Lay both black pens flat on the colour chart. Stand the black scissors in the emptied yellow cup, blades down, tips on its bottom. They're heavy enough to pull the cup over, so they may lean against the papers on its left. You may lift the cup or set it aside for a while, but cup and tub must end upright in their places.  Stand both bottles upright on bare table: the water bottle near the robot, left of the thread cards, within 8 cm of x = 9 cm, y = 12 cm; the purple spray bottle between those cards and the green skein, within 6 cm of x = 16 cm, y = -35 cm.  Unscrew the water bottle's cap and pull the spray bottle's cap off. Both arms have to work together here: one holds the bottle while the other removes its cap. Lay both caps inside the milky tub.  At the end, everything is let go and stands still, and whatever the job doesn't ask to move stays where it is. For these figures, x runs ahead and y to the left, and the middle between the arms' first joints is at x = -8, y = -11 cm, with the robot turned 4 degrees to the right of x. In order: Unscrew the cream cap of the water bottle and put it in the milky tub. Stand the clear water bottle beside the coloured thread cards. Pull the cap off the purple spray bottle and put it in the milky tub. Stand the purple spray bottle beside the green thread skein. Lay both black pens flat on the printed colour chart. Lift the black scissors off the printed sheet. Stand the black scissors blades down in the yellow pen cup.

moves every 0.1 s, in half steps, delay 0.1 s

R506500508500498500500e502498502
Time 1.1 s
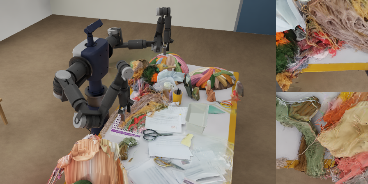C535 R484735522504600500463502407074e445715493 L560719701500600498464498407074e546702741

R523504530504490498500e510496508 L500504502
R541508559506482496500e520492518 L500504502
R556512589508474496500e530484525
R566516617508468496500e539476535
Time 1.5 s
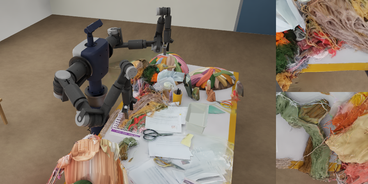C535 R490737531505600504472505404074e448714496 L560719701500600498464498407074e546702741

R567520639510466496500e545470543
R561522661510462498500e547462551
R553528671510462498500e549454557
R543536675508464498500e547450559
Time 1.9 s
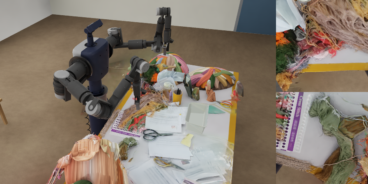C535 R504741561506599513498513401074e456707505 L560719701500600498464499407074e546702741

R533544669506468498500e543446563
R527548656504474498500e539442565
R522554636502478498500e533442563
R522558618500482496500e527440564
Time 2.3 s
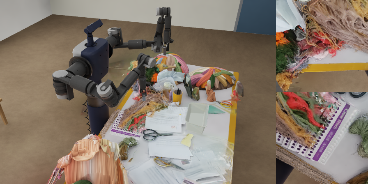C535 R511751596505598519520518404074e465696517 L560719701500600498464499407074e546702741

R522558596498486494500e521442562
R525554574496490494500e517448556
R527546550496494494500e511456550
R529536537496496492500e507462540
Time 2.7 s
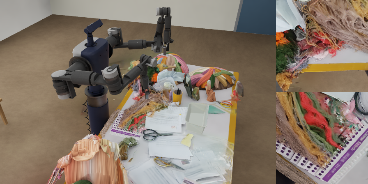C535 R516762615507598519530516406074e469685529 L560719701500600498464499407074e546702741

R522526522496498492500e505472528
R514514512e502484516
R506506504e500494504
hold
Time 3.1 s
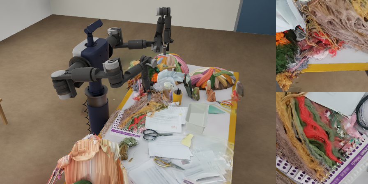C535 R520767619510598517532513406074e470680535 L560719701500600498464499407074e546702741

hold
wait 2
L500500498500502500500e500500500
L502504492502508498500e500496502
L504508484504516496500e500492504
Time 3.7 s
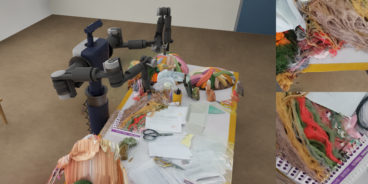C535 R520767620510598517532513406074e470680536 L560719701501600499463499407074e546702741

L504512476504522496500e500488506
L505520470506530496500e498486508
L509528468508536494500e498482508
L511534468510538494500e498480508
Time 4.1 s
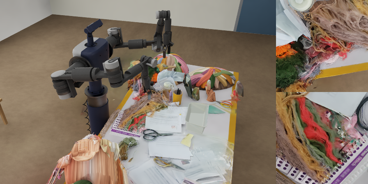C535 R520767620510598517532513406074e470680536 L561723695503600502445503417074e546700742

L511542468512542496500e498478506
L511552470514546498500e498478506
L513562472514546500500e498478506
L516570478516548502500e496478508
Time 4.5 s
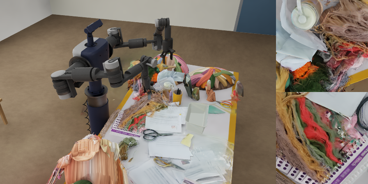C535 R520767620510598517532513406074e470680536 L564733687508599508420511441074e546696743

L518576488516548504500e496480506
L518582496516548506500e498482508
L516584504516544508500e498482508
L514582512514542508500e498484506
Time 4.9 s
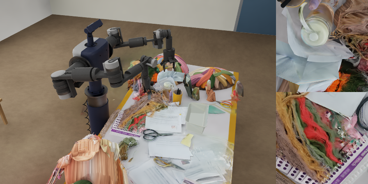C535 R520767620511598517532513406074e470680536 L567749683508598515404512476074e545692745

L514580518514538510500e498488506
L514576524512534510500e498490504
L512570524510530510500e498490506
L511560528508526508500e498492506
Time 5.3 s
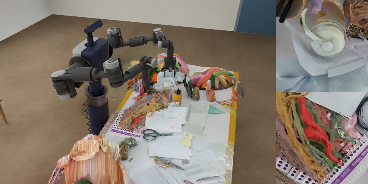C535 R520767620511598517532513406074e470680536 L570766686507597522400506506074e545689746

L508548524506520506500e500494504
L506536520506514506500e500496502
L504520512504508504500e500498498
L502506504e500498500
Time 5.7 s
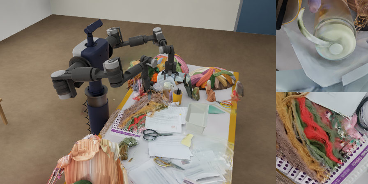C535 R520767620511598517532513406074e470680536 L571775690506597525402500520074e545688746

hold
hold
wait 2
L494518522504522498500
L489536542510542494500
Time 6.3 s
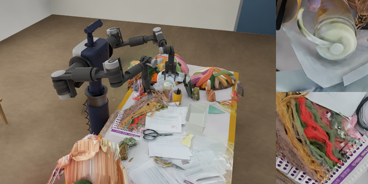C535 R520767620511598517532513406074e470680536 L571776691507596526403501524074e545688747

L483542552512548494500
L481542554512548496500
L483546554512548496500
L485548552512546494500
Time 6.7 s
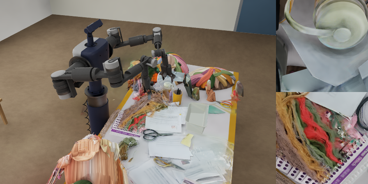C535 R520767620511598517532513406074e470680536 L569784701522593529417502556074e544693756

L493552544508530496500e495584550
L501558534504516500500
L502558520
L504554518
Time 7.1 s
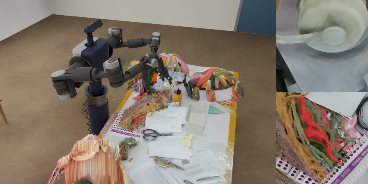C535 R520767620511598517532513406074e470680536 L569794708530591528431501572074e544706765

L508540514
L506530512
L502516508e494528506
L500506504e496524504
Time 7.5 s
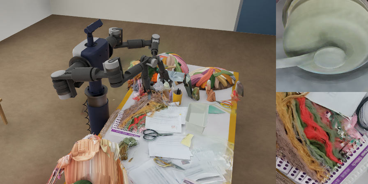C535 R520767620511598517532513406074e470680536 L571801711530591528431501572075e543712767

L494504496500500502460
L494498496500500500460
L496496496500500500460
L496496496500500500460e498520498
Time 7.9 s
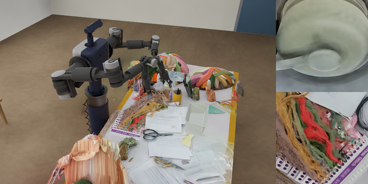C535 R520767620511598517532513406074e470680536 L570802711530591528430500572065e542714767

L498498496500500500460e498520498
L494504496
hold
hold
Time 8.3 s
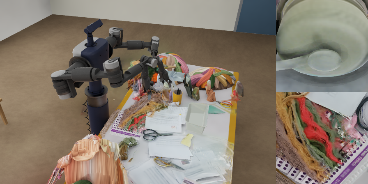C535 R520767620511598517532513406074e470680534 L570801710529591528430500572065e542716767

hold
R504504506510494486500 L496478494
R508508514520486474500 L490456486
R506512508521486472500 L490440482
R506512510523486472500 L490436482e504488486
R504514510523486472500 L492432482e504492486
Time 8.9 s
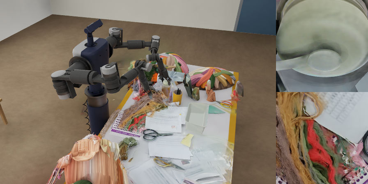C535 R523767624527591532544519412074e466683523 L567792709529591529430499571065e543713765

R504514508521488472500 L488436482
R504514510521486472500 L488430480
R502514510521486472500 L490428478
R504516508523488472500 L483436462
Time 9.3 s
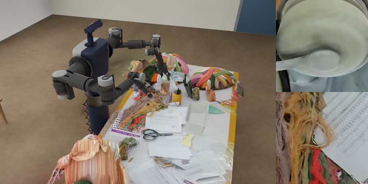C535 R525769627541576550558521421074e459693510 L564779706529591529430499572065e544709760

R502518510522486474500 L477448450e507490446
R502518512522486474500e467560463 L471460439e507498432
R504518510524488474500e467560469 L465470429
R504520508522488474500 L465480427
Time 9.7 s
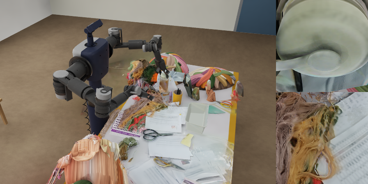C535 R526770631550555567571519432074e453705501 L559768696529591529430500571065e545705749

R504520510522488474500 L465484425
R504522510522488474500 L463488423
R506524510521486472500e545454541 L463488423500504500490
R500530510515484472500e539500539 L463488425e487498420
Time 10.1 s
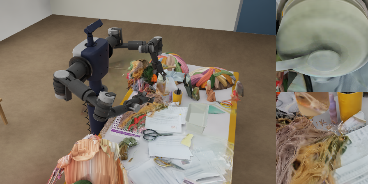C535 R528773634552530580581514442074e452710501 L552765680529592528430500572065e545702733

R502520518519484472500 L461488425e482498418
R504520518521484472500 L459490423
R504522518519486472500 L461488423
R502516510512494484500 L477492454
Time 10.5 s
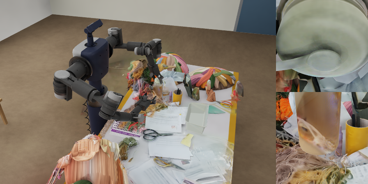C535 R530774636546505589589502454074e458715508 L544763665529592528431500572065e542701718

R498512506 L492498486
hold
hold
hold
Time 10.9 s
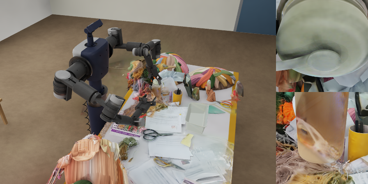C535 R529777637545500589589500455074e459721512 L541763661529592528431500573065e540700713

hold
R517500532
R533502565
R535500577
R533498579
R529498569
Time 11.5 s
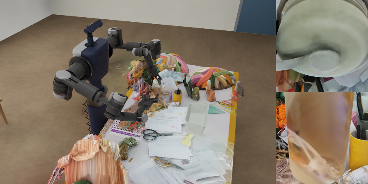C535 R536776649545500589589499455074e464723520 L541763661529592528431500573065e540700713

R525498562
R519500546
R513498534
R504500516500498500460
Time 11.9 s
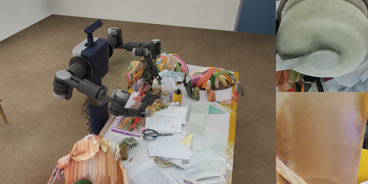C535 R541776660545500590590499455074e468725529 L542763661529591528431500573065e540700713

R500500506500498500460
R500500500500500500460
R500500500500500500460
R500500500500500500460
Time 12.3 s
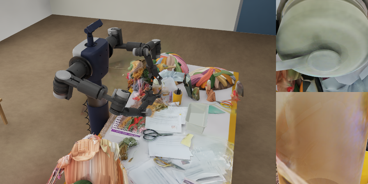C535 R541776661544500590590500456071e469726531 L542762662529591529431500572065e540700713

R500500500500500502460
hold
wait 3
R498500496 L502498500500472500490
R496500494 L500498498500444500490
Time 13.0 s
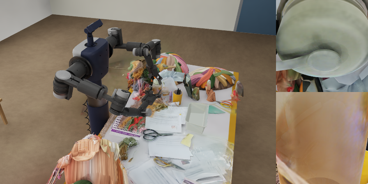C535 R541776661544500590590500456070e469726531 L542762662528591530428499569065e540700712

R498500494 L500500496500436500490
L500498496500434500490
L502498498500434500490
L502498498500434500490
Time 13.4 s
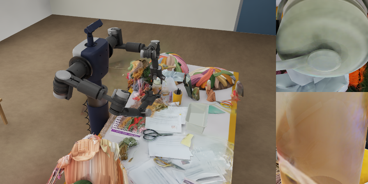C535 R541776660544500590590501456068e468726530 L542762662511591539404500528065e538699707

L502498498500434500490e496486492
L502500498500436500490e498484498
L504496500500436498490
L502494500500434500490
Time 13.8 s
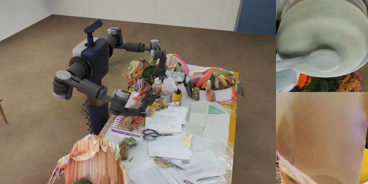C535 R541776660544500590590501456068e468725530 L542762662492591540402500479065e537698706

L502496500500434500490
L502496500500434500490
L502494502498434502490
L504494504498436500490
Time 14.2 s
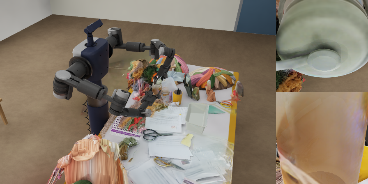C535 R541778660544501590590501456068e468725530 L542761661474591531425501434065e538698709

L504494504500436500490
L504492504500436502490
L504496504498464502490
L504500504498492500490
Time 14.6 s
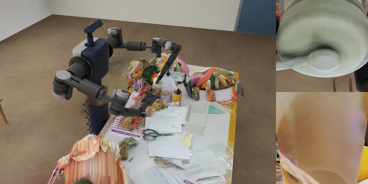C535 R541777660544501590590501456067e468725530 L542759662463591516461500408065e542698718

hold
hold
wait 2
L508476496498500498490
L516452492498500494490
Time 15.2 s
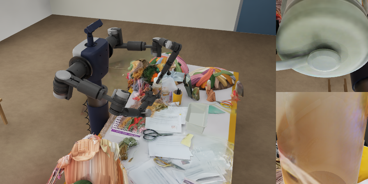C535 R541777660544501590590501456067e468726530 L543759662462592514463499407065e542698720

R472512517498496500490 L555492469490498480490
R443522531498492500490 L591542448481498468490
R425528541500488500490 L599560448483496466490
R417532546498488502490 L599564448483496466490
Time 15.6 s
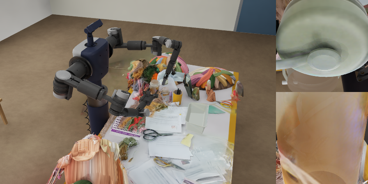C535 R534779664541502591591499459067e468727530 L557761653479598505464497407065e542696720

R417534548498488502490 L597564448481498468490
R415532548500486502490 L599566450481498468490
R413534548498486502490 L597568450483496468490
R413532548498488502490 L597568450483496468490
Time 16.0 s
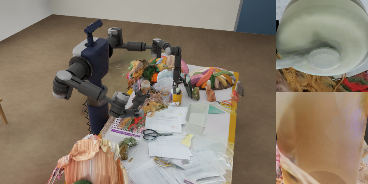C535 R516786674532503595595499468067e467732533 L579773641504599490465492407065e543703722

R413532548498488502490 L597568450483498466490
R413532548498486502490 L595570452483498466490
R417532546498486502490 L585576456485498472490
R421534545498488502490e486542520 L577578461488498476490
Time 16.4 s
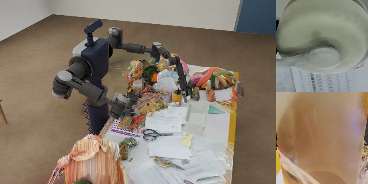C535 R498793683523505597597499477066e467738537 L601786629530593477464488407065e542713722

R429538539500490500490e482548520 L563582471490498482490
R439538533500492502490 L548586477494498488490
R450546527 L534588487498498494490e481538470
R460546523500496500490 L520586490e479534466
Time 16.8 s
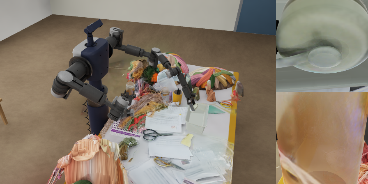C535 R485801691516506599599500484066e464746542 L615802623542586471464486408065e539723718

R472548517 L520580496
R478548512 L514580494
R484542508e476538510 L508570496
R490538504e478534508 L504560496
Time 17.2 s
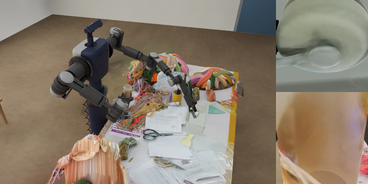C535 R479810694514506599599499486066e461753546 L619818622542586471464486408065e534730710

R496528502 L502548496
R498524502 L498540496e480520474
R498512500500500502514 L498522498500500500514e492510492
R500504500500500500510 L498506500500500498510e502506506
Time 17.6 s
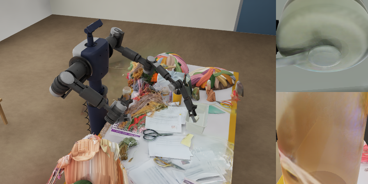C535 R478816694514506599599499486066e458758548 L620827621542586471464486408065e529734703

R500502500500500500509 L500502502500500500510
R500502500500500500506 L498502502500500500506
hold
hold
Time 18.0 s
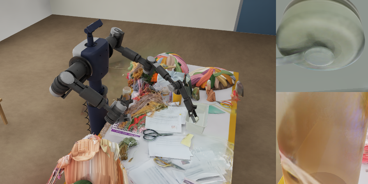C535 R478816694514506599599499486073e458758548 L620828621542586471465486407073e529735703

hold
hold
hold
hold
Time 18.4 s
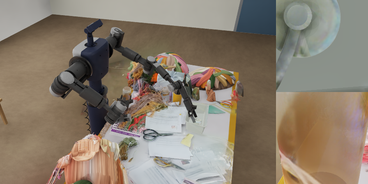C535 R478816694514506599599499486073e458758548 L620828621542586471464487408073e529735703

hold
hold
hold
hold
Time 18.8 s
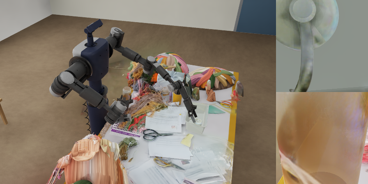C535 R478816694514506599599499486073e459757547 L620828621542586471464487408073e530735704

hold
R498488476490500502500 L498468500
R493478452480500504500 L496436502
R505468432478500502500 L494408506
R515466428480500500500 L488400506
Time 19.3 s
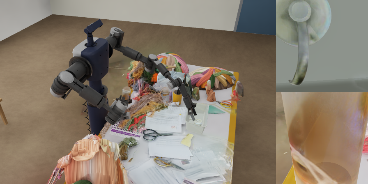C535 R476813689514515598599501486073e461751541 L618820621542586471465486407073e534731709

R539464423480500500500 L480398516
R556460417482500500500 L474396526500500502500
R566460415482498498495 L471414551502496506496
R566464417482498498495 L467432571504490506500
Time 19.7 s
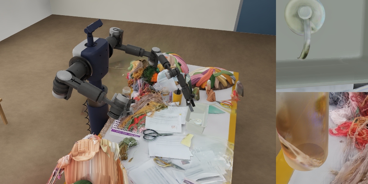C535 R484806673513528595599501486073e467729530 L612800626541587472466486407073e541721722

R569464419482498498493 L464454587506488508492
R569462419484498498500 L460470599506488510495
R569462419482498498495 L458484607506488510492
R568462417482498498500 L458490609506486512494
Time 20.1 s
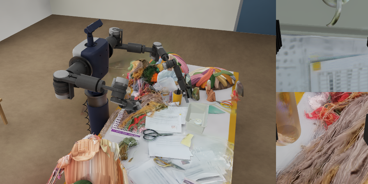C535 R497799656512539591599502486066e471702530 L603792644537591480475489404065e544716738

R569462419482498496494e492392516 L458494611506486512490
R566464417482498498500 L458494611508486512495
R567462419482498498495 L458494611508486512492
R567462421482498498500 L460494607506486512495
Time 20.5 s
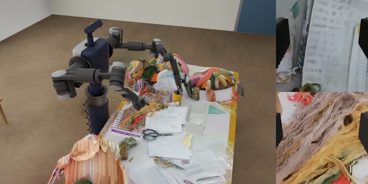C535 R510791639510550586599502487059e470681533 L593791667530595489486493401053e544715754

R567462421484498498495 L458494609506486512490
R567464419484500498500e488454512 L460494609506486510494
R567464419482500500495 L458494609508486512491
R567460421484498500500 L456496611508484512495
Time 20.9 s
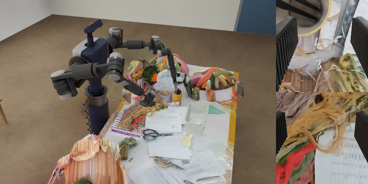C535 R523784622509560579599501488054e468669538 L584790690522598496497497400042e542714769

R541478453490498498500 L477496562504490506500
R514496488 L496498518
Re498502492
Re498502490
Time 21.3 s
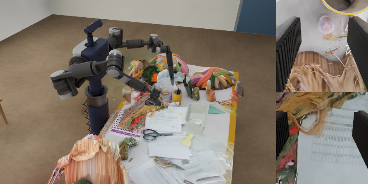C535 R530780614509565575599500489051e468665541 L579790701518598501503500400037e539714777

hold
hold
hold
hold
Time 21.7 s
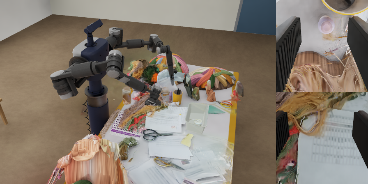C535 R531780614509565576599500489051e467665540 L579790701518598501503500400037e539714777

L490528498
L480556494
L476572498
L482570500
L490570500
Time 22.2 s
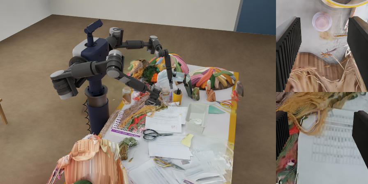C535 R530780614509565576599500489051e467665540 L577800700518598500502500400037e539719777

L498570502e490548498
L502562502e490546498
L502558500
L504546502
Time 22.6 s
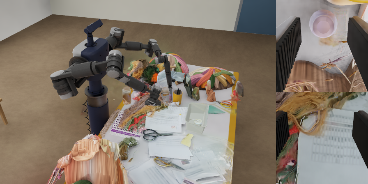C535 R530780614509565576599500489051e467665540 L577813700518598500502500400037e537727777

L502538502
L500520502500500500463
L500506502500500500463
L500500500500500500476
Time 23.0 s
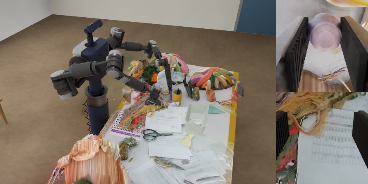C535 R530780614509565576599500489051e467665540 L578819700518598500502500400025e536729776

L500500500500500500477
L500502500500500500477
L500502502500500500477
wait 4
L494468498
L488436498
L488416492
L486414490
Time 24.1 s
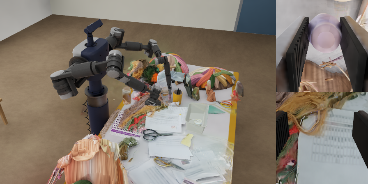C535 R530780614509565576599500489051e467665540 L575811700517598501502500400024e537726776

L478406480
L471404473498502498490
L463418445498522498490e515486464
L455436423498538498490e517494446
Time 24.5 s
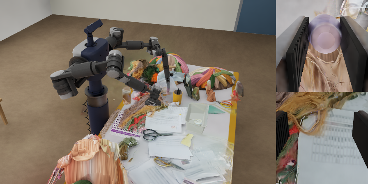C535 R530780614509565576599500489051e467665540 L570793696518598500500500400024e539720774

L446468407498550500490
L448486403500560500490
L450494403500560500490
L450498403500560500490
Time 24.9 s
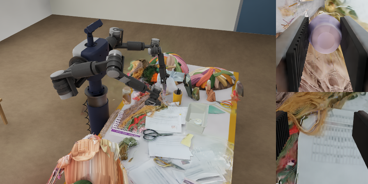C535 R530780614509565576599500489051e467665540 L559787678516598493461500408024e543719762

L448498403500560500490e507512426
L448498403500558500490e503514422
L446500401498558500490
L446500401498560500490
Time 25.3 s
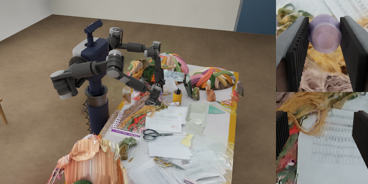C535 R530780614509565576599500489051e467665540 L549786658512598487425500434024e544719747

L446498403500560500490
L448498405500558500490
L448498403500558500490
L450498405500558500490
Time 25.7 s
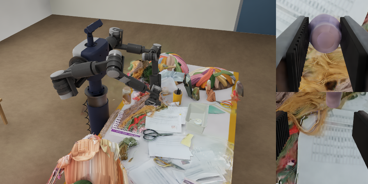C535 R530780614509565576599500489051e467665540 L538787638505598483403500474024e543718732

L471496445500532500490
L490496482500506500490
hold
hold
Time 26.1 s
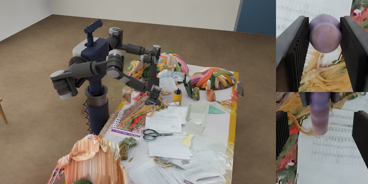C535 R530780614509565576599500489051e468666540 L532786628501598482400500494024e542717722

hold
R500528514
R501558530
R497570540
R499566542
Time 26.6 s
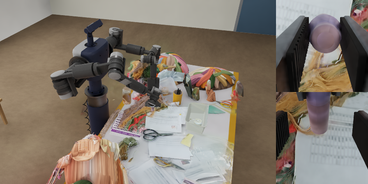C535 R531787617509565575599499488051e470670541 L532786628501598482400500494024e542717722

R499556544e518552508
R501548548e514550508
R501532542
R501526532
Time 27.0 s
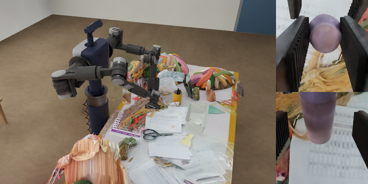C535 R532797626509565575599499489051e473680543 L532786628501598482400500494024e542716722

R498514518500500500460
R498506506500500500460
R500500500500500500461
R500500500500500500478
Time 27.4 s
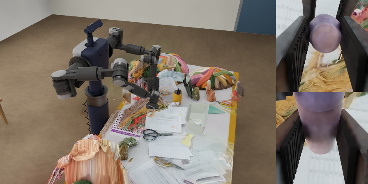C535 R532800629509565576599500489024e474682545 L532786628501598482400500494024e542716722

R500500500500500500478
R500500500500500500478
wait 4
L500490500
L500478500
L502472498
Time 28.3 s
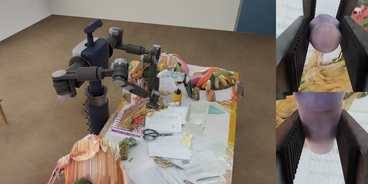C535 R532799630509564576599500489024e474682545 L532785628501599483400500494024e542716722

L502470498
L500468498
L500464498
L500454498
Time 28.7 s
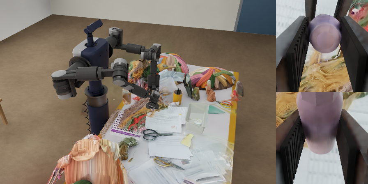C535 R532799629509565576599499489024e474682545 L532779628501598482400500494024e542712721

L502448500
L502466498
L502488498
hold
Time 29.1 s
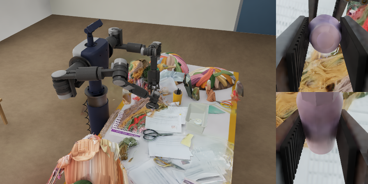C535 R532799629509565576599499489024e474683545 L532771628501598482400500494024e542708721

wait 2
R466504477500478500490 L552514507494482496490
R429510453500456500490 L602528514488462494490
R425514441500454500490 L620536524488454494490
R423514441500454500490 L624538526488452494490
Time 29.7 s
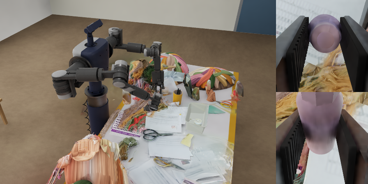C535 R521801624492565576599499511024e475685544 L546774629508597477403503476024e543711726

R423514443500454500490 L622538526488454494490
R421512443500452502490e502538490 L620538526488454494490
R421512445500452502490e502536492 L620538526488454494490
R423510449502452500490 L620538524488456494490
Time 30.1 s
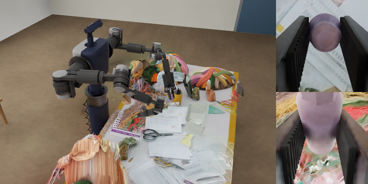C535 R504803610465565567589501546024e475692542 L572781633522594472417503444024e544717735

R421512445500452500490 L620538524488454494490
R421512445500452500490 L620538524488454494490
R421512447500452500490 L614542522490458494490
R419512445500452500490e500506506 L612546520490458494490
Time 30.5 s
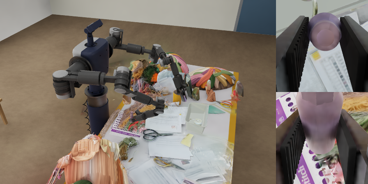C535 R487806598443565551566499575024e476695544 L599788637536589473441499419024e543722737

R417514444498452500490e500502500 L598554516490464494490
R419512447500452502490 L584562512492470496490
R425524451500456502490 L562572509496480498490
R429540453500462500490 L548578503498486498490
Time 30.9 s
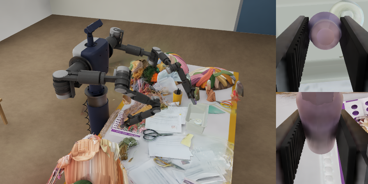C535 R470809586429565527535500593024e477696546 L619799641546586477463495407024e541727732

R445552467500476500490e500532488 L530582499498492500490
R462560479500488502490e498552480 L520582496
R472566491 L514580498
R478568492 L510578496
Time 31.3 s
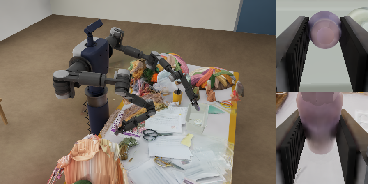C535 R460820579426565515520501598024e477702545 L627814640547585478467493406024e538733724

R486552496 L508568496
R490542498e494546488 L504560498
R496530500e492538484 L500548498
R496520506 L500540498
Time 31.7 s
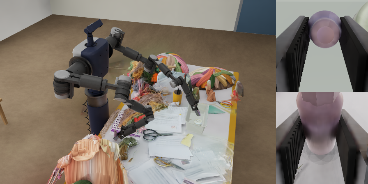C535 R458831578425565514519501598024e476712544 L629827640547585478467494406024e534738717

R498510504500500500524 L498522498500498500514
R500502500500500500524 L496508498500498500513
R500502500500500500522 L498502500500500500512
R500500500500500500507 L500502502500500500505
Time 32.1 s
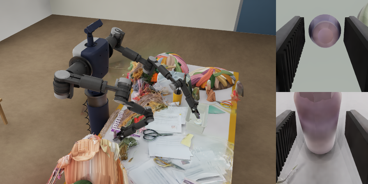C535 R458833578425565515520500598042e475714544 L629831640547585478469494405033e532740714

hold
hold
hold
hold
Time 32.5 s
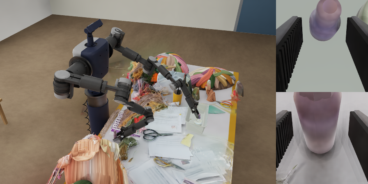C535 R458833578425565515520500598045e475714544 L629831640547585478468494405035e532740714

hold
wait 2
R512490498 L496462500
R526478494 L492424500
R534474493 L492392506
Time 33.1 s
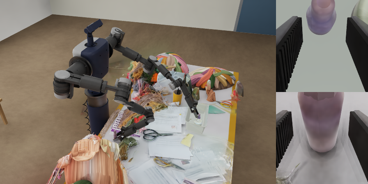C535 R459832578425564514520501598045e475714544 L627828639547586479468494405035e534738717

R536474497 L486382508
R538474497500500496500e498496494 L480376512502506500500
R540474497500500494500e498492492 L474374516504510500500
R550476505500498486500 L471400529510526502500
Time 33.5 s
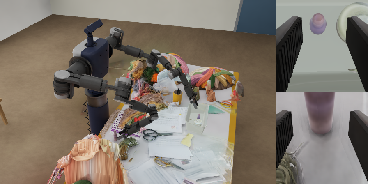C535 R466826577426565514519501598045e476713545 L622804641546586479466495406035e540729729

R558482511496494478500 L465432541518542506500
R562480513496494474500 L467460547520544506507
R564480513495494472500e500450496 L471478545520544506507
R566482513495492470500e498452494 L471490547522546508508
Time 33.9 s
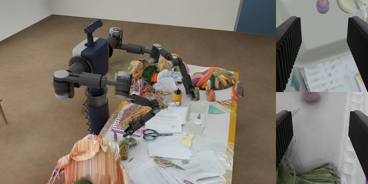C535 R478823579437577510516500599045e476704545 L614792649535591478439505421038e544720738

R566484519497492470500 L473490543520544506505
R566484517495492470500 L471492543520544506506
R566484517495492468500 L469494545522546506500
R564484517495492468500 L471492543520544506505
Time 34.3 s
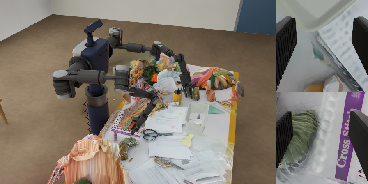C535 R492820583455589505511500599045e476694546 L607792658524596483415512449045e545716741

R564482515495492470500e494462500 L471492543520544508500
R566484517493492470500e494470500 L469492545522544508506
R564486521495492470500 L469492543522546506505
R564484519495492468500 L469492541520546506506
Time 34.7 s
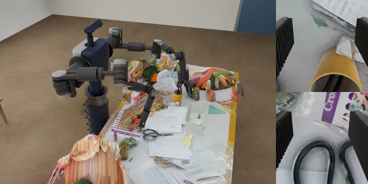C535 R507818586477597499506502600045e475685547 L599791668514599493402513485050e545713742

R564484517495492468500 L469494543522546508500
R564484515495490470505e494476508 L469494543522544508506
R564484515493492470505e496484504 L467492541522544506505
R560486519495492470505 L469492543520546506506
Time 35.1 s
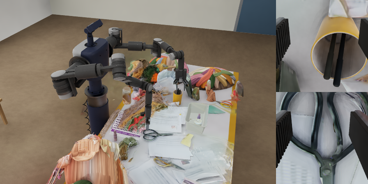C535 R521815590501600495501505600047e474678551 L593790677509599506402507521055e545710743

R562486519495490468500 L467494543522548506505
R534492509496494482500 L482496524512526504500
R506498502e502506494 L496498504
Re502512486
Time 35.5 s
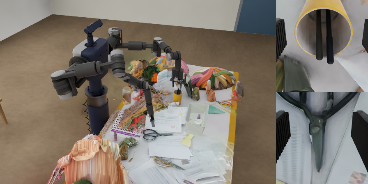C535 R531812593518598493497508600049e474675555 L587789683508599515411500546059e546708743

hold
hold
hold
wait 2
R522522498500500500496 L510524522500498500485
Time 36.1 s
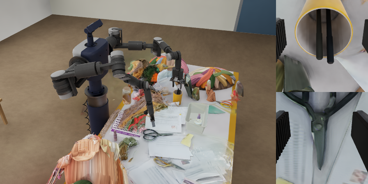C535 R531812593519598493497508600049e474677553 L587789683508599515411500546059e545709744

R544542495 L521550546500496500485
R548552495502498500492e516584490 L519564550502496500480
R548556497502498502495e514594488 L515570542502498500493
R536558499502500502494 L509570528500498502495
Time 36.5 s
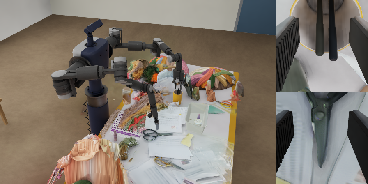C535 R540819591519598493495508600042e476687553 L591798690509598515410501544037e545713748

R530558501 L504572520
R516556500 L502568516
R504552502e500564498 L500566514
R498540502e498556490 L500554510
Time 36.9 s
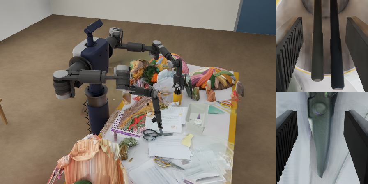C535 R547830591519598493495508600038e478700554 L593812694508599515410501543034e544719750

R492532504 L500544508
R496516502 L500524506500500500466
R498504500 L498508504500500500466
L498502500500502500478
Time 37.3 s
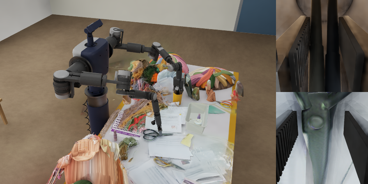C535 R546835591519598494496507600038e477707553 L593819696508599515410500543019e543723750

L500502500500500500486
L500502500500500500486
L498500500500500500486
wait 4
R502502500
R502504498
R502504498
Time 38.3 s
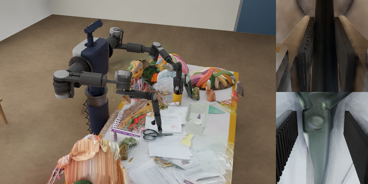C535 R546835591519598493495507600038e477708553 L593819696508599515410501543016e543723750

R502504498e496526488
Re496530484
R498506504
R498506500
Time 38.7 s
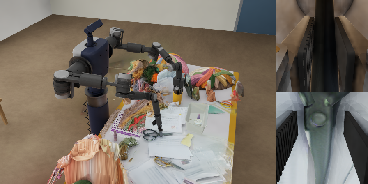C535 R547836591519598493495508600038e477711551 L593819696508599515410501543016e543723750

R500506500
R500506500e496522494
R500500500
R500500500
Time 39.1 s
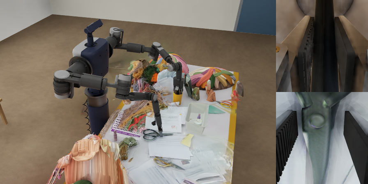C535 R547836591519598493495508600038e477713551 L593819696508599515410501543016e543723750

hold
hold
hold
hold
R500500500498498500463 L504470506
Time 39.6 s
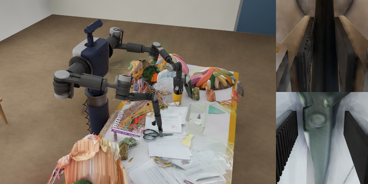C535 R547836591519598494495508600038e476714550 L593819696508599515410501543016e543723750

R500498500498498500463 L506440510
R500498500500500500471 L510416510
R500500500500500498471e496516488 L510408510
R500500500500500498471e496520488 L510398506
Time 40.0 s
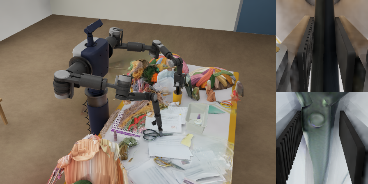C535 R547836591519598493495508600030e476714550 L594807698507599516410500543016e544717753

R496502502 L508390502
L498396480492502502490
L487408458484502506490
R500484500 L471468423472500513490
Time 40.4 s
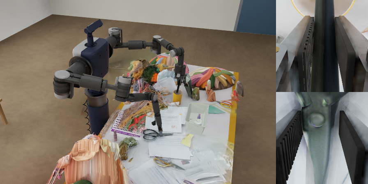C535 R547836591519598494495508600030e476715549 L593787696505599512410500544016e545709754

R498472500e496502484 L458522395462502517490
R498468500e496500482 L448550391460502521490
R498466502 L448550391460502523490
R496464502 L448550393462502521490
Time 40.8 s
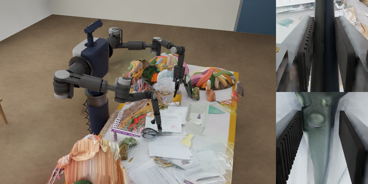C535 R545832591519598493495508600030e475715546 L584789675493599485411501545016e545713754

R494464502 L448552393462502521490
R492466502 L446552395462502521490
R488466502 L446552393460500523490e486564480
R486468504 L446552395462502523490e481564470
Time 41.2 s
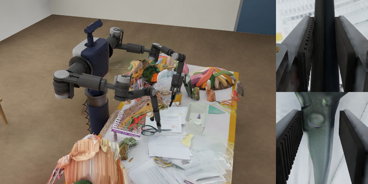C535 R543825592519598493495508600030e475710544 L574799651478588457412501547016e542727751

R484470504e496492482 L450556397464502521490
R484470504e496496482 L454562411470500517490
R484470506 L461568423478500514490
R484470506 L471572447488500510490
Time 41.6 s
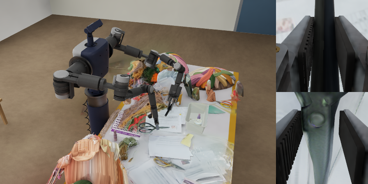C535 R539820593518598493495508600030e475707541 L565810631468571438412502548016e538740743

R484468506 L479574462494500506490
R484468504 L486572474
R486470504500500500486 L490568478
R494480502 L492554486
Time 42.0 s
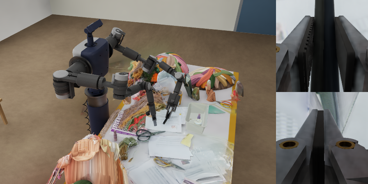C535 R535814594518598493495508600000e474703538 L562825624465567435412502548016e534747733

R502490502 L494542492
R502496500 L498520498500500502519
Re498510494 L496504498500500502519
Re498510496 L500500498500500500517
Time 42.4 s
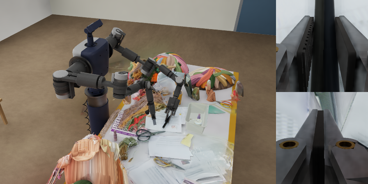C535 R534812594518598493495508600000e474702538 L562832623465567435412501548023e531749726

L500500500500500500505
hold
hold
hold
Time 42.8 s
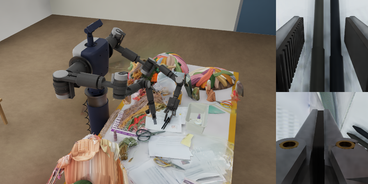C535 R535811594519598493495508600000e474702538 L562832623465567435412501548033e531749726

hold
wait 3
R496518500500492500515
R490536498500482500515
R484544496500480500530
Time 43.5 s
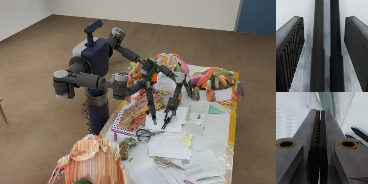C535 R535813595519598494491508599006e474703537 L562832623465567435412501548033e531749726

R484544494500480500520
R484542494500482502528
R484544496500482502519
R490526498500490500513
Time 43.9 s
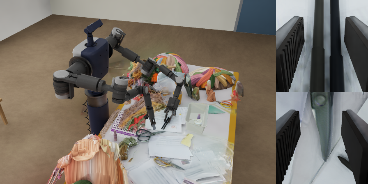C535 R532822594520598497476508597038e473708534 L562832623465567435412501548033e531749726

R496508498
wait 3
R500502500
R502504500
R502506500
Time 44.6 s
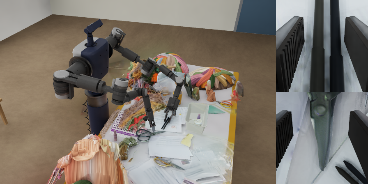C535 R531825593520598497473508596045e472709533 L562832623465567435412501548033e531749726

R502506500
R502504500
R502504500500498500500
R500504502
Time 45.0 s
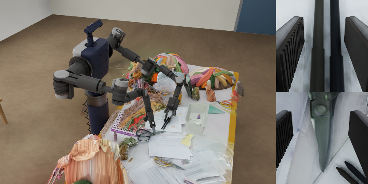C535 R531825593520598498473508596045e472710534 L562832623465567435412501548033e531749726

R500506502
R502506500
R502506500
R502504500e498516498
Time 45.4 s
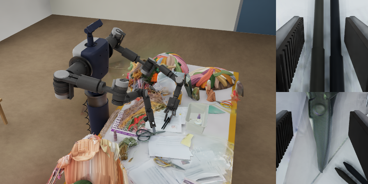C535 R532826594520598498473508596045e472711534 L562832623465567435412501548033e531749726

R502504502e498518498
R500506502500498502500
R500506500
R502504502
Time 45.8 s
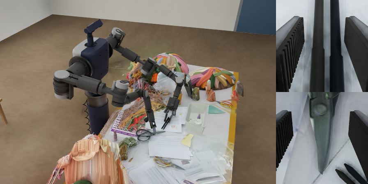C535 R532827593520598498471508595045e472713534 L562832623465567435412501548033e531749726

R502504502500500500496
R502506500
R500506500
R500504500
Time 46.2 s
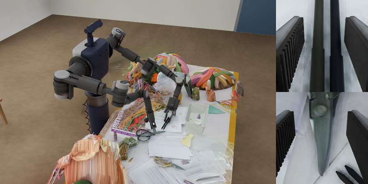C535 R532828593519598497471508595042e472714535 L562832623465567435412501548033e531749726

R500506502
R502506502
R502504502500498500500e496514496
R502504500e496514494
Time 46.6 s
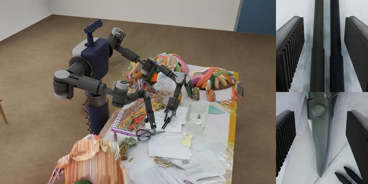C535 R533829594520598498471508595041e472715535 L562832623465567435412501548033e531749726

R500506500
R500506500
R502504500
R502504500
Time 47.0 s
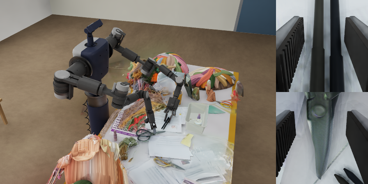C535 R533830594519598498471508595041e472717535 L562832623465567435412501548033e531749726

R502506500
R500506502500498500500
R500504502
R502504500
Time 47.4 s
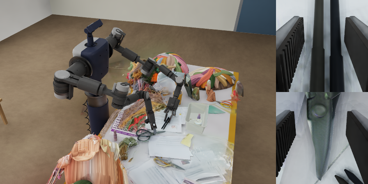C535 R533831594520598498470508595041e472717535 L562832623465567435412501548033e531749726

R502504500
R500504502e496514496
R500504500e496514496
R498506502
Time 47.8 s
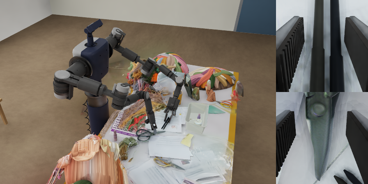C535 R534832594520598498470508595041e472719535 L562832623465567435412501548033e531749726

R500506500
R500506500
R498506500
R498506500
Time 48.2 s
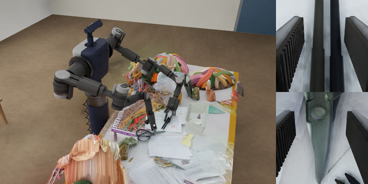C535 R534833594520598498470508595041e472720535 L562832623465567435412501548033e531749726

R500504500
R500504500
R500506500
R500506500
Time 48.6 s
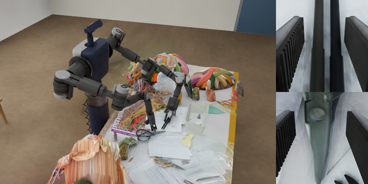C535 R534833594520598498470508595041e472720535 L562832623465567435412501548033e531749726

R500506500
R500504502
R500504502e496514496
R500504500e494516496
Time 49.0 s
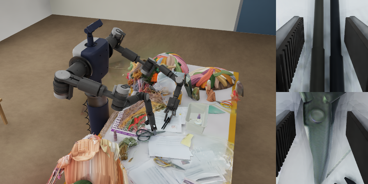C535 R534834594520598498470508595041e471721536 L562832623465567435412501548033e531749726

R498508502
R498506500
R500504500
R500504500
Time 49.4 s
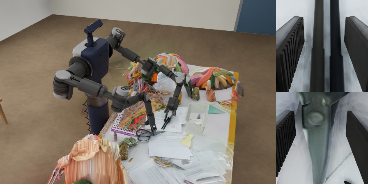C535 R533835594520598498470508595041e471723535 L562832623465567435412501548033e531749726

R500504500
R500506500
R500506500
R498506500
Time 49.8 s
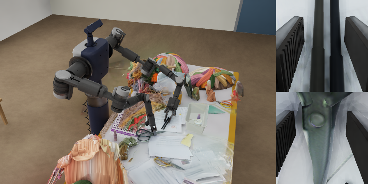C535 R534836594520598498470508595041e471724536 L562832623465567435412501548033e531749726

R500506500
hold
R500500500
hold
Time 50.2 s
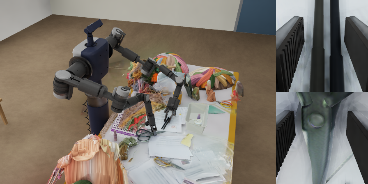C535 R534836594520598498469508595042e471724536 L562832623465567435412501548033e531749726

R500500500
R498498500
R498496498
hold
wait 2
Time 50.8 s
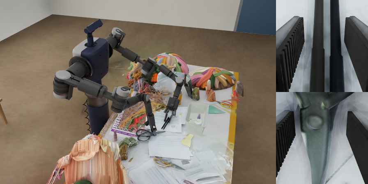C535 R533836594519598498470508595042e471724535 L562832623465567435412501548033e531749726

hold
R500500498500500500460
R502498496502500500460
R502498496502500500471
R500500496500500500471
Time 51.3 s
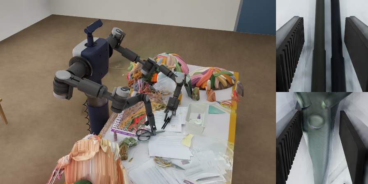C535 R533836594520598499470507595030e471724535 L562832623465567435412501548033e531749726

R500500500500498500471
hold
hold
hold
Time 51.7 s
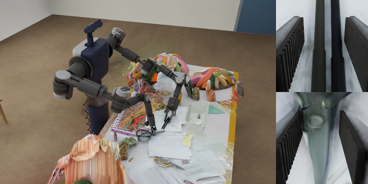C535 R533836594520598499469507595030e470724534 L562832623465567435412501548033e531749726

R498492500
R496484498
R496476498
R498472498
R498472498
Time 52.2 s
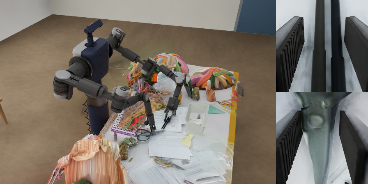C535 R532833593519598499469507595030e470722533 L562832623465567435412501548033e531749726

R498470498
R500482498
R502494500
hold
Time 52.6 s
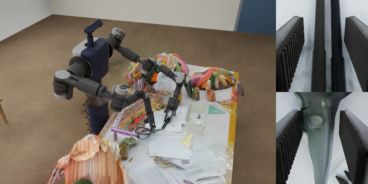C535 R532829593519598499469507595030e470719531 L562832623465567435412501548033e531749727

hold
R498468502 L504460508
R494436502 L506418518
R498420510504506504490 L513396530502500496500
R502420520508512508490e508442506 L513390530506498494500
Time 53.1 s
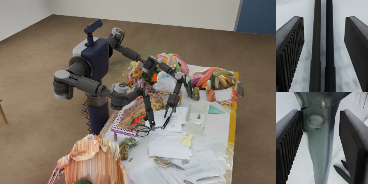C535 R530821594518598499470506595030e471715531 L561821624464567435412499547033e534745734

R511432540518526518490e510458520 L513368532520492490500
R515442554526536526490 L513348534530490485500
R517448564531538527490 L513336532534492481500
R515454564531538527490 L515336530536488481500
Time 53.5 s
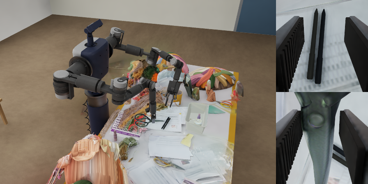C535 R531808602504599512491489599030e473708535 L562794631472579445409496541033e542729745

R513454566531538529490 L513332528536488479500
R513456564531538529490 L512332524536486481500
R513456566531540527490 L506336526534476485500
R513456566531540529490 L501338528532466487500
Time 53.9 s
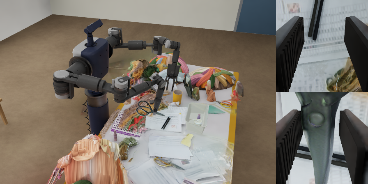C535 R534798615490593535524468592030e475710542 L564761639487594468404496528033e545700740

R513456564531538529490e507504530 L493366532526460492500
R513456566531538529490e504504522 L489388530518454496500
R513458558529538529490 L487414530512450498500
R511456562531538529490 L485432530508448500500
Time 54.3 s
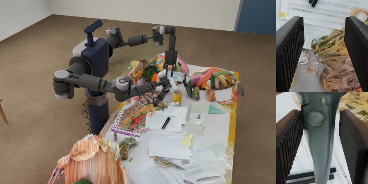C535 R537788628484580558557459571030e476712547 L562736646498599483400496494033e542679734

R511458560531538529490 L483448530506448502500
R513458558531538529490 L485452530506448502500
R513458556531538529490 L483454530504448502500
R511458556531538529490 L483454530504448502500
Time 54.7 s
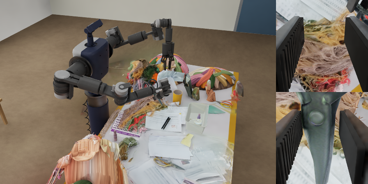C535 R539779642489560579583462541030e474718543 L557725653501599488411495454033e539669736

R509460556531538529490 L483454532504448502500
R509460556531538529490e479530454 L483454532504446502500
R507460554529536527490e479524456 L483454532504446502500e476452514
R507462552529536529490 L483454530504448502500e474452512
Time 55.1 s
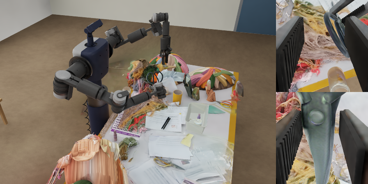C535 R543769655504539592597477506030e470725535 L553716659502600492438495422033e536661739

R507460556531536529490 L483454532506448502500
R507462556529536529490 L483454532504446502500
R501480532516520516490 L492472516502472500500
R490500510 L500490504
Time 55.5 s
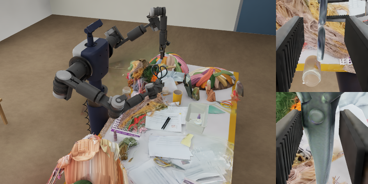C535 R545760666522522595597498478030e467730530 L549708666503600496471497404033e531653741

Re502490498
Re504488498
hold
hold
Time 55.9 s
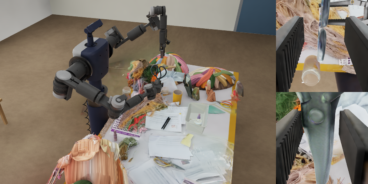C535 R544761666523521595597500477030e467730529 L549707666503600496472497404033e531652741

hold
hold
hold
hold
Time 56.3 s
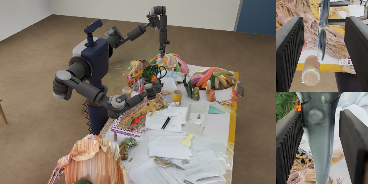C535 R544761666523521595597500477030e467730529 L549707666503600496472497404033e531653742

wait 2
L488526504500506500500
L476554506500512500500
L474566508500512500500
L476566508500512500500
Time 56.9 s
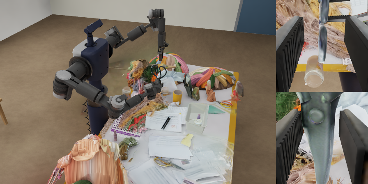C535 R544761666522521595597500477030e467730529 L546714667503600496467498406033e533655744

L482564506502508500500
L490566504502506502500
L496564502
L498560502
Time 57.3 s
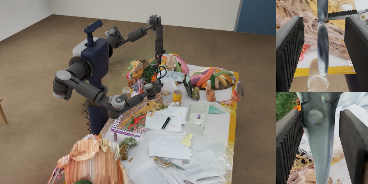C535 R544761666522521595597500477030e467730529 L543727667503600497461498408033e536662747

L500548502
L500540502
L500520500500500500468
L500506500500500500468
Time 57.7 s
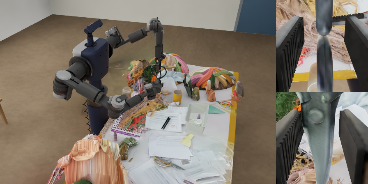C535 R544761666522521595597500477030e467730529 L544736667502600497461498408027e538666748

L500502500500498500479
L500502500500498500491
L500500500500500500491
L498500500500500500491
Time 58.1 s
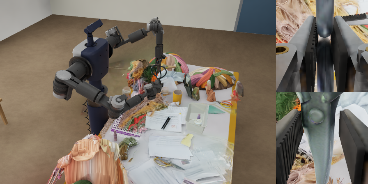C535 R544761666523521595597500477030e467730529 L544736667503600497461498408010e538667748

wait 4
R500498500500500500521
R500498500500500500521
R502500500500500500520
R500502498500500500508
hold
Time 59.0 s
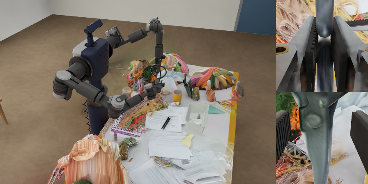C535 R544761666523521595597500477048e467729529 L544736667503600497462498408010e538667749

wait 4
R496492482 L508500526
R491482464 L517500552
R493470458 L549512549506496498491
R493460458 L575524541512494498491
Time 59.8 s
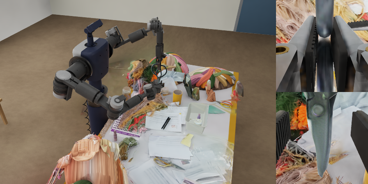C535 R543758662523521595597500477049e465728525 L547737673503600498461499408010e539668752

R493452462 L590536524516492498491
R495446462e491446462 L602542512520492496491
R498466478e496462478 L604544506522492496491
R502490490 L604544504522490496491
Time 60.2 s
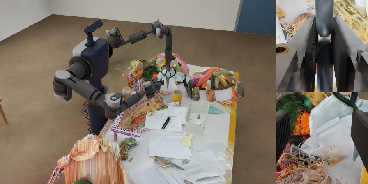C535 R542748655523520595597500477049e464721518 L567744679506599510466511407010e540671746

L596550504522492496491
L586558504520492496491
L554572505514494496491
L526582506510498498491
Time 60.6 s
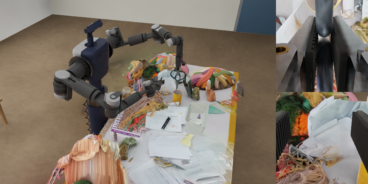C535 R542747655523521595597499477049e464719517 L586754680508597525472526408010e541677730

L508584510508500500491
L502582510506500500491
L500582510506500500491
L500584510
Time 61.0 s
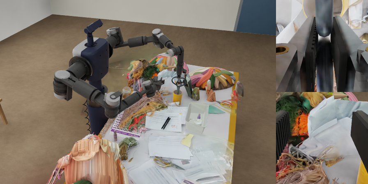C535 R542747655523521595597499477049e464719517 L589771682510595530473531409010e542685726

L500576510504500500491
L500564512
L502552510
L502544510
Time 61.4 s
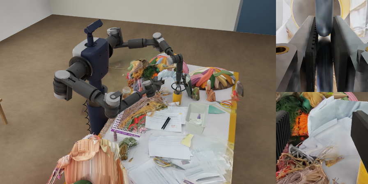C535 R542747655523521595597499477049e464719517 L590785683510594531473533410010e543693726

L502524508
L500508504
hold
hold
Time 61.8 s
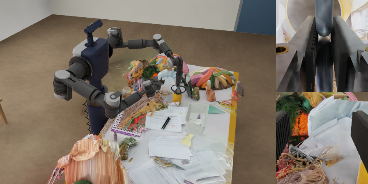C535 R542747655523521595597499477049e464719517 L590790684510594532473533410010e544696727

hold
L500502502
L498504502
L498504502
L498504502
L498504502
L498504502
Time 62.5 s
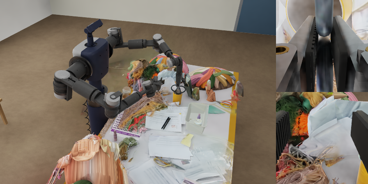C535 R542747655523521595597499477049e464719517 L590791685510594532473533410010e544696727

L498504502
L498504502
L498504502
L500500500
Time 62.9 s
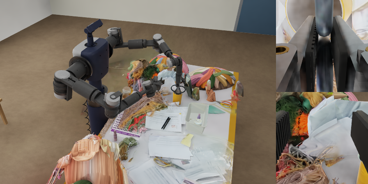C535 R542747655523521595597499477049e464719517 L589791685510594532473533410010e544696728

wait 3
L500502500500500500540
L500502500500500500540
L498500500500500500540
L500500500500500500531
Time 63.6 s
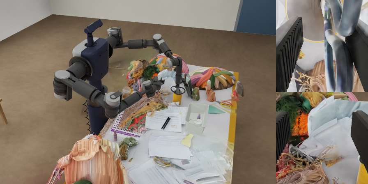C535 R542747655523521595597499477049e464719517 L589791685510594532473533410041e544696728

L500500500500500500517
L500500500500500500509
hold
hold
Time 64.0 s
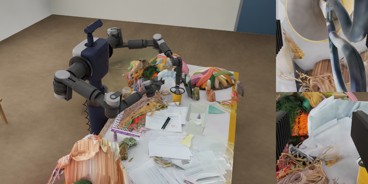C535 R542747655523521595597499477049e464719517 L589791685510594532473533410064e544696727

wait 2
L498486490
L494474482
L494462474
L493456470
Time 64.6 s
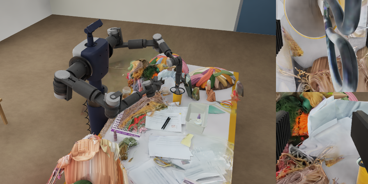C535 R542747655523521595597499477049e464719517 L588788683509594532473533410064e543694726

L491446462
L489436456
L489434452
L489434452
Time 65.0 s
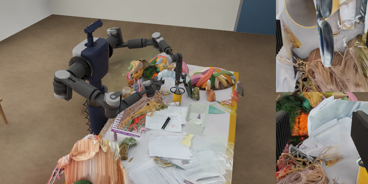C535 R542747655523521595597499477049e464719517 L586777676509594532473533410064e541689719

L493460470
L500486488
hold
hold
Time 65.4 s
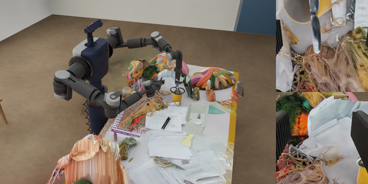C535 R542747655523521595597499477049e464719517 L585770670510594531473533410064e539686714

hold
hold
hold
hold
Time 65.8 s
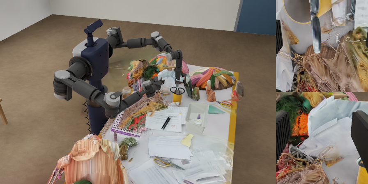C535 R542747655523521595597499477049e464719517 L585770670510594532473533410064e539686714

hold
hold
hold
hold
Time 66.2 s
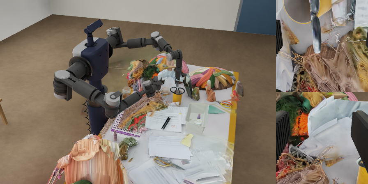C535 R542747655523521595597499477049e464719517 L585770670510594532473533410064e539686714

hold
hold
hold
hold
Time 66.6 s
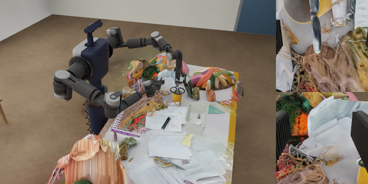C535 R542747655523521595597499477049e464719517 L585770670510594532473533410064e539686714

done
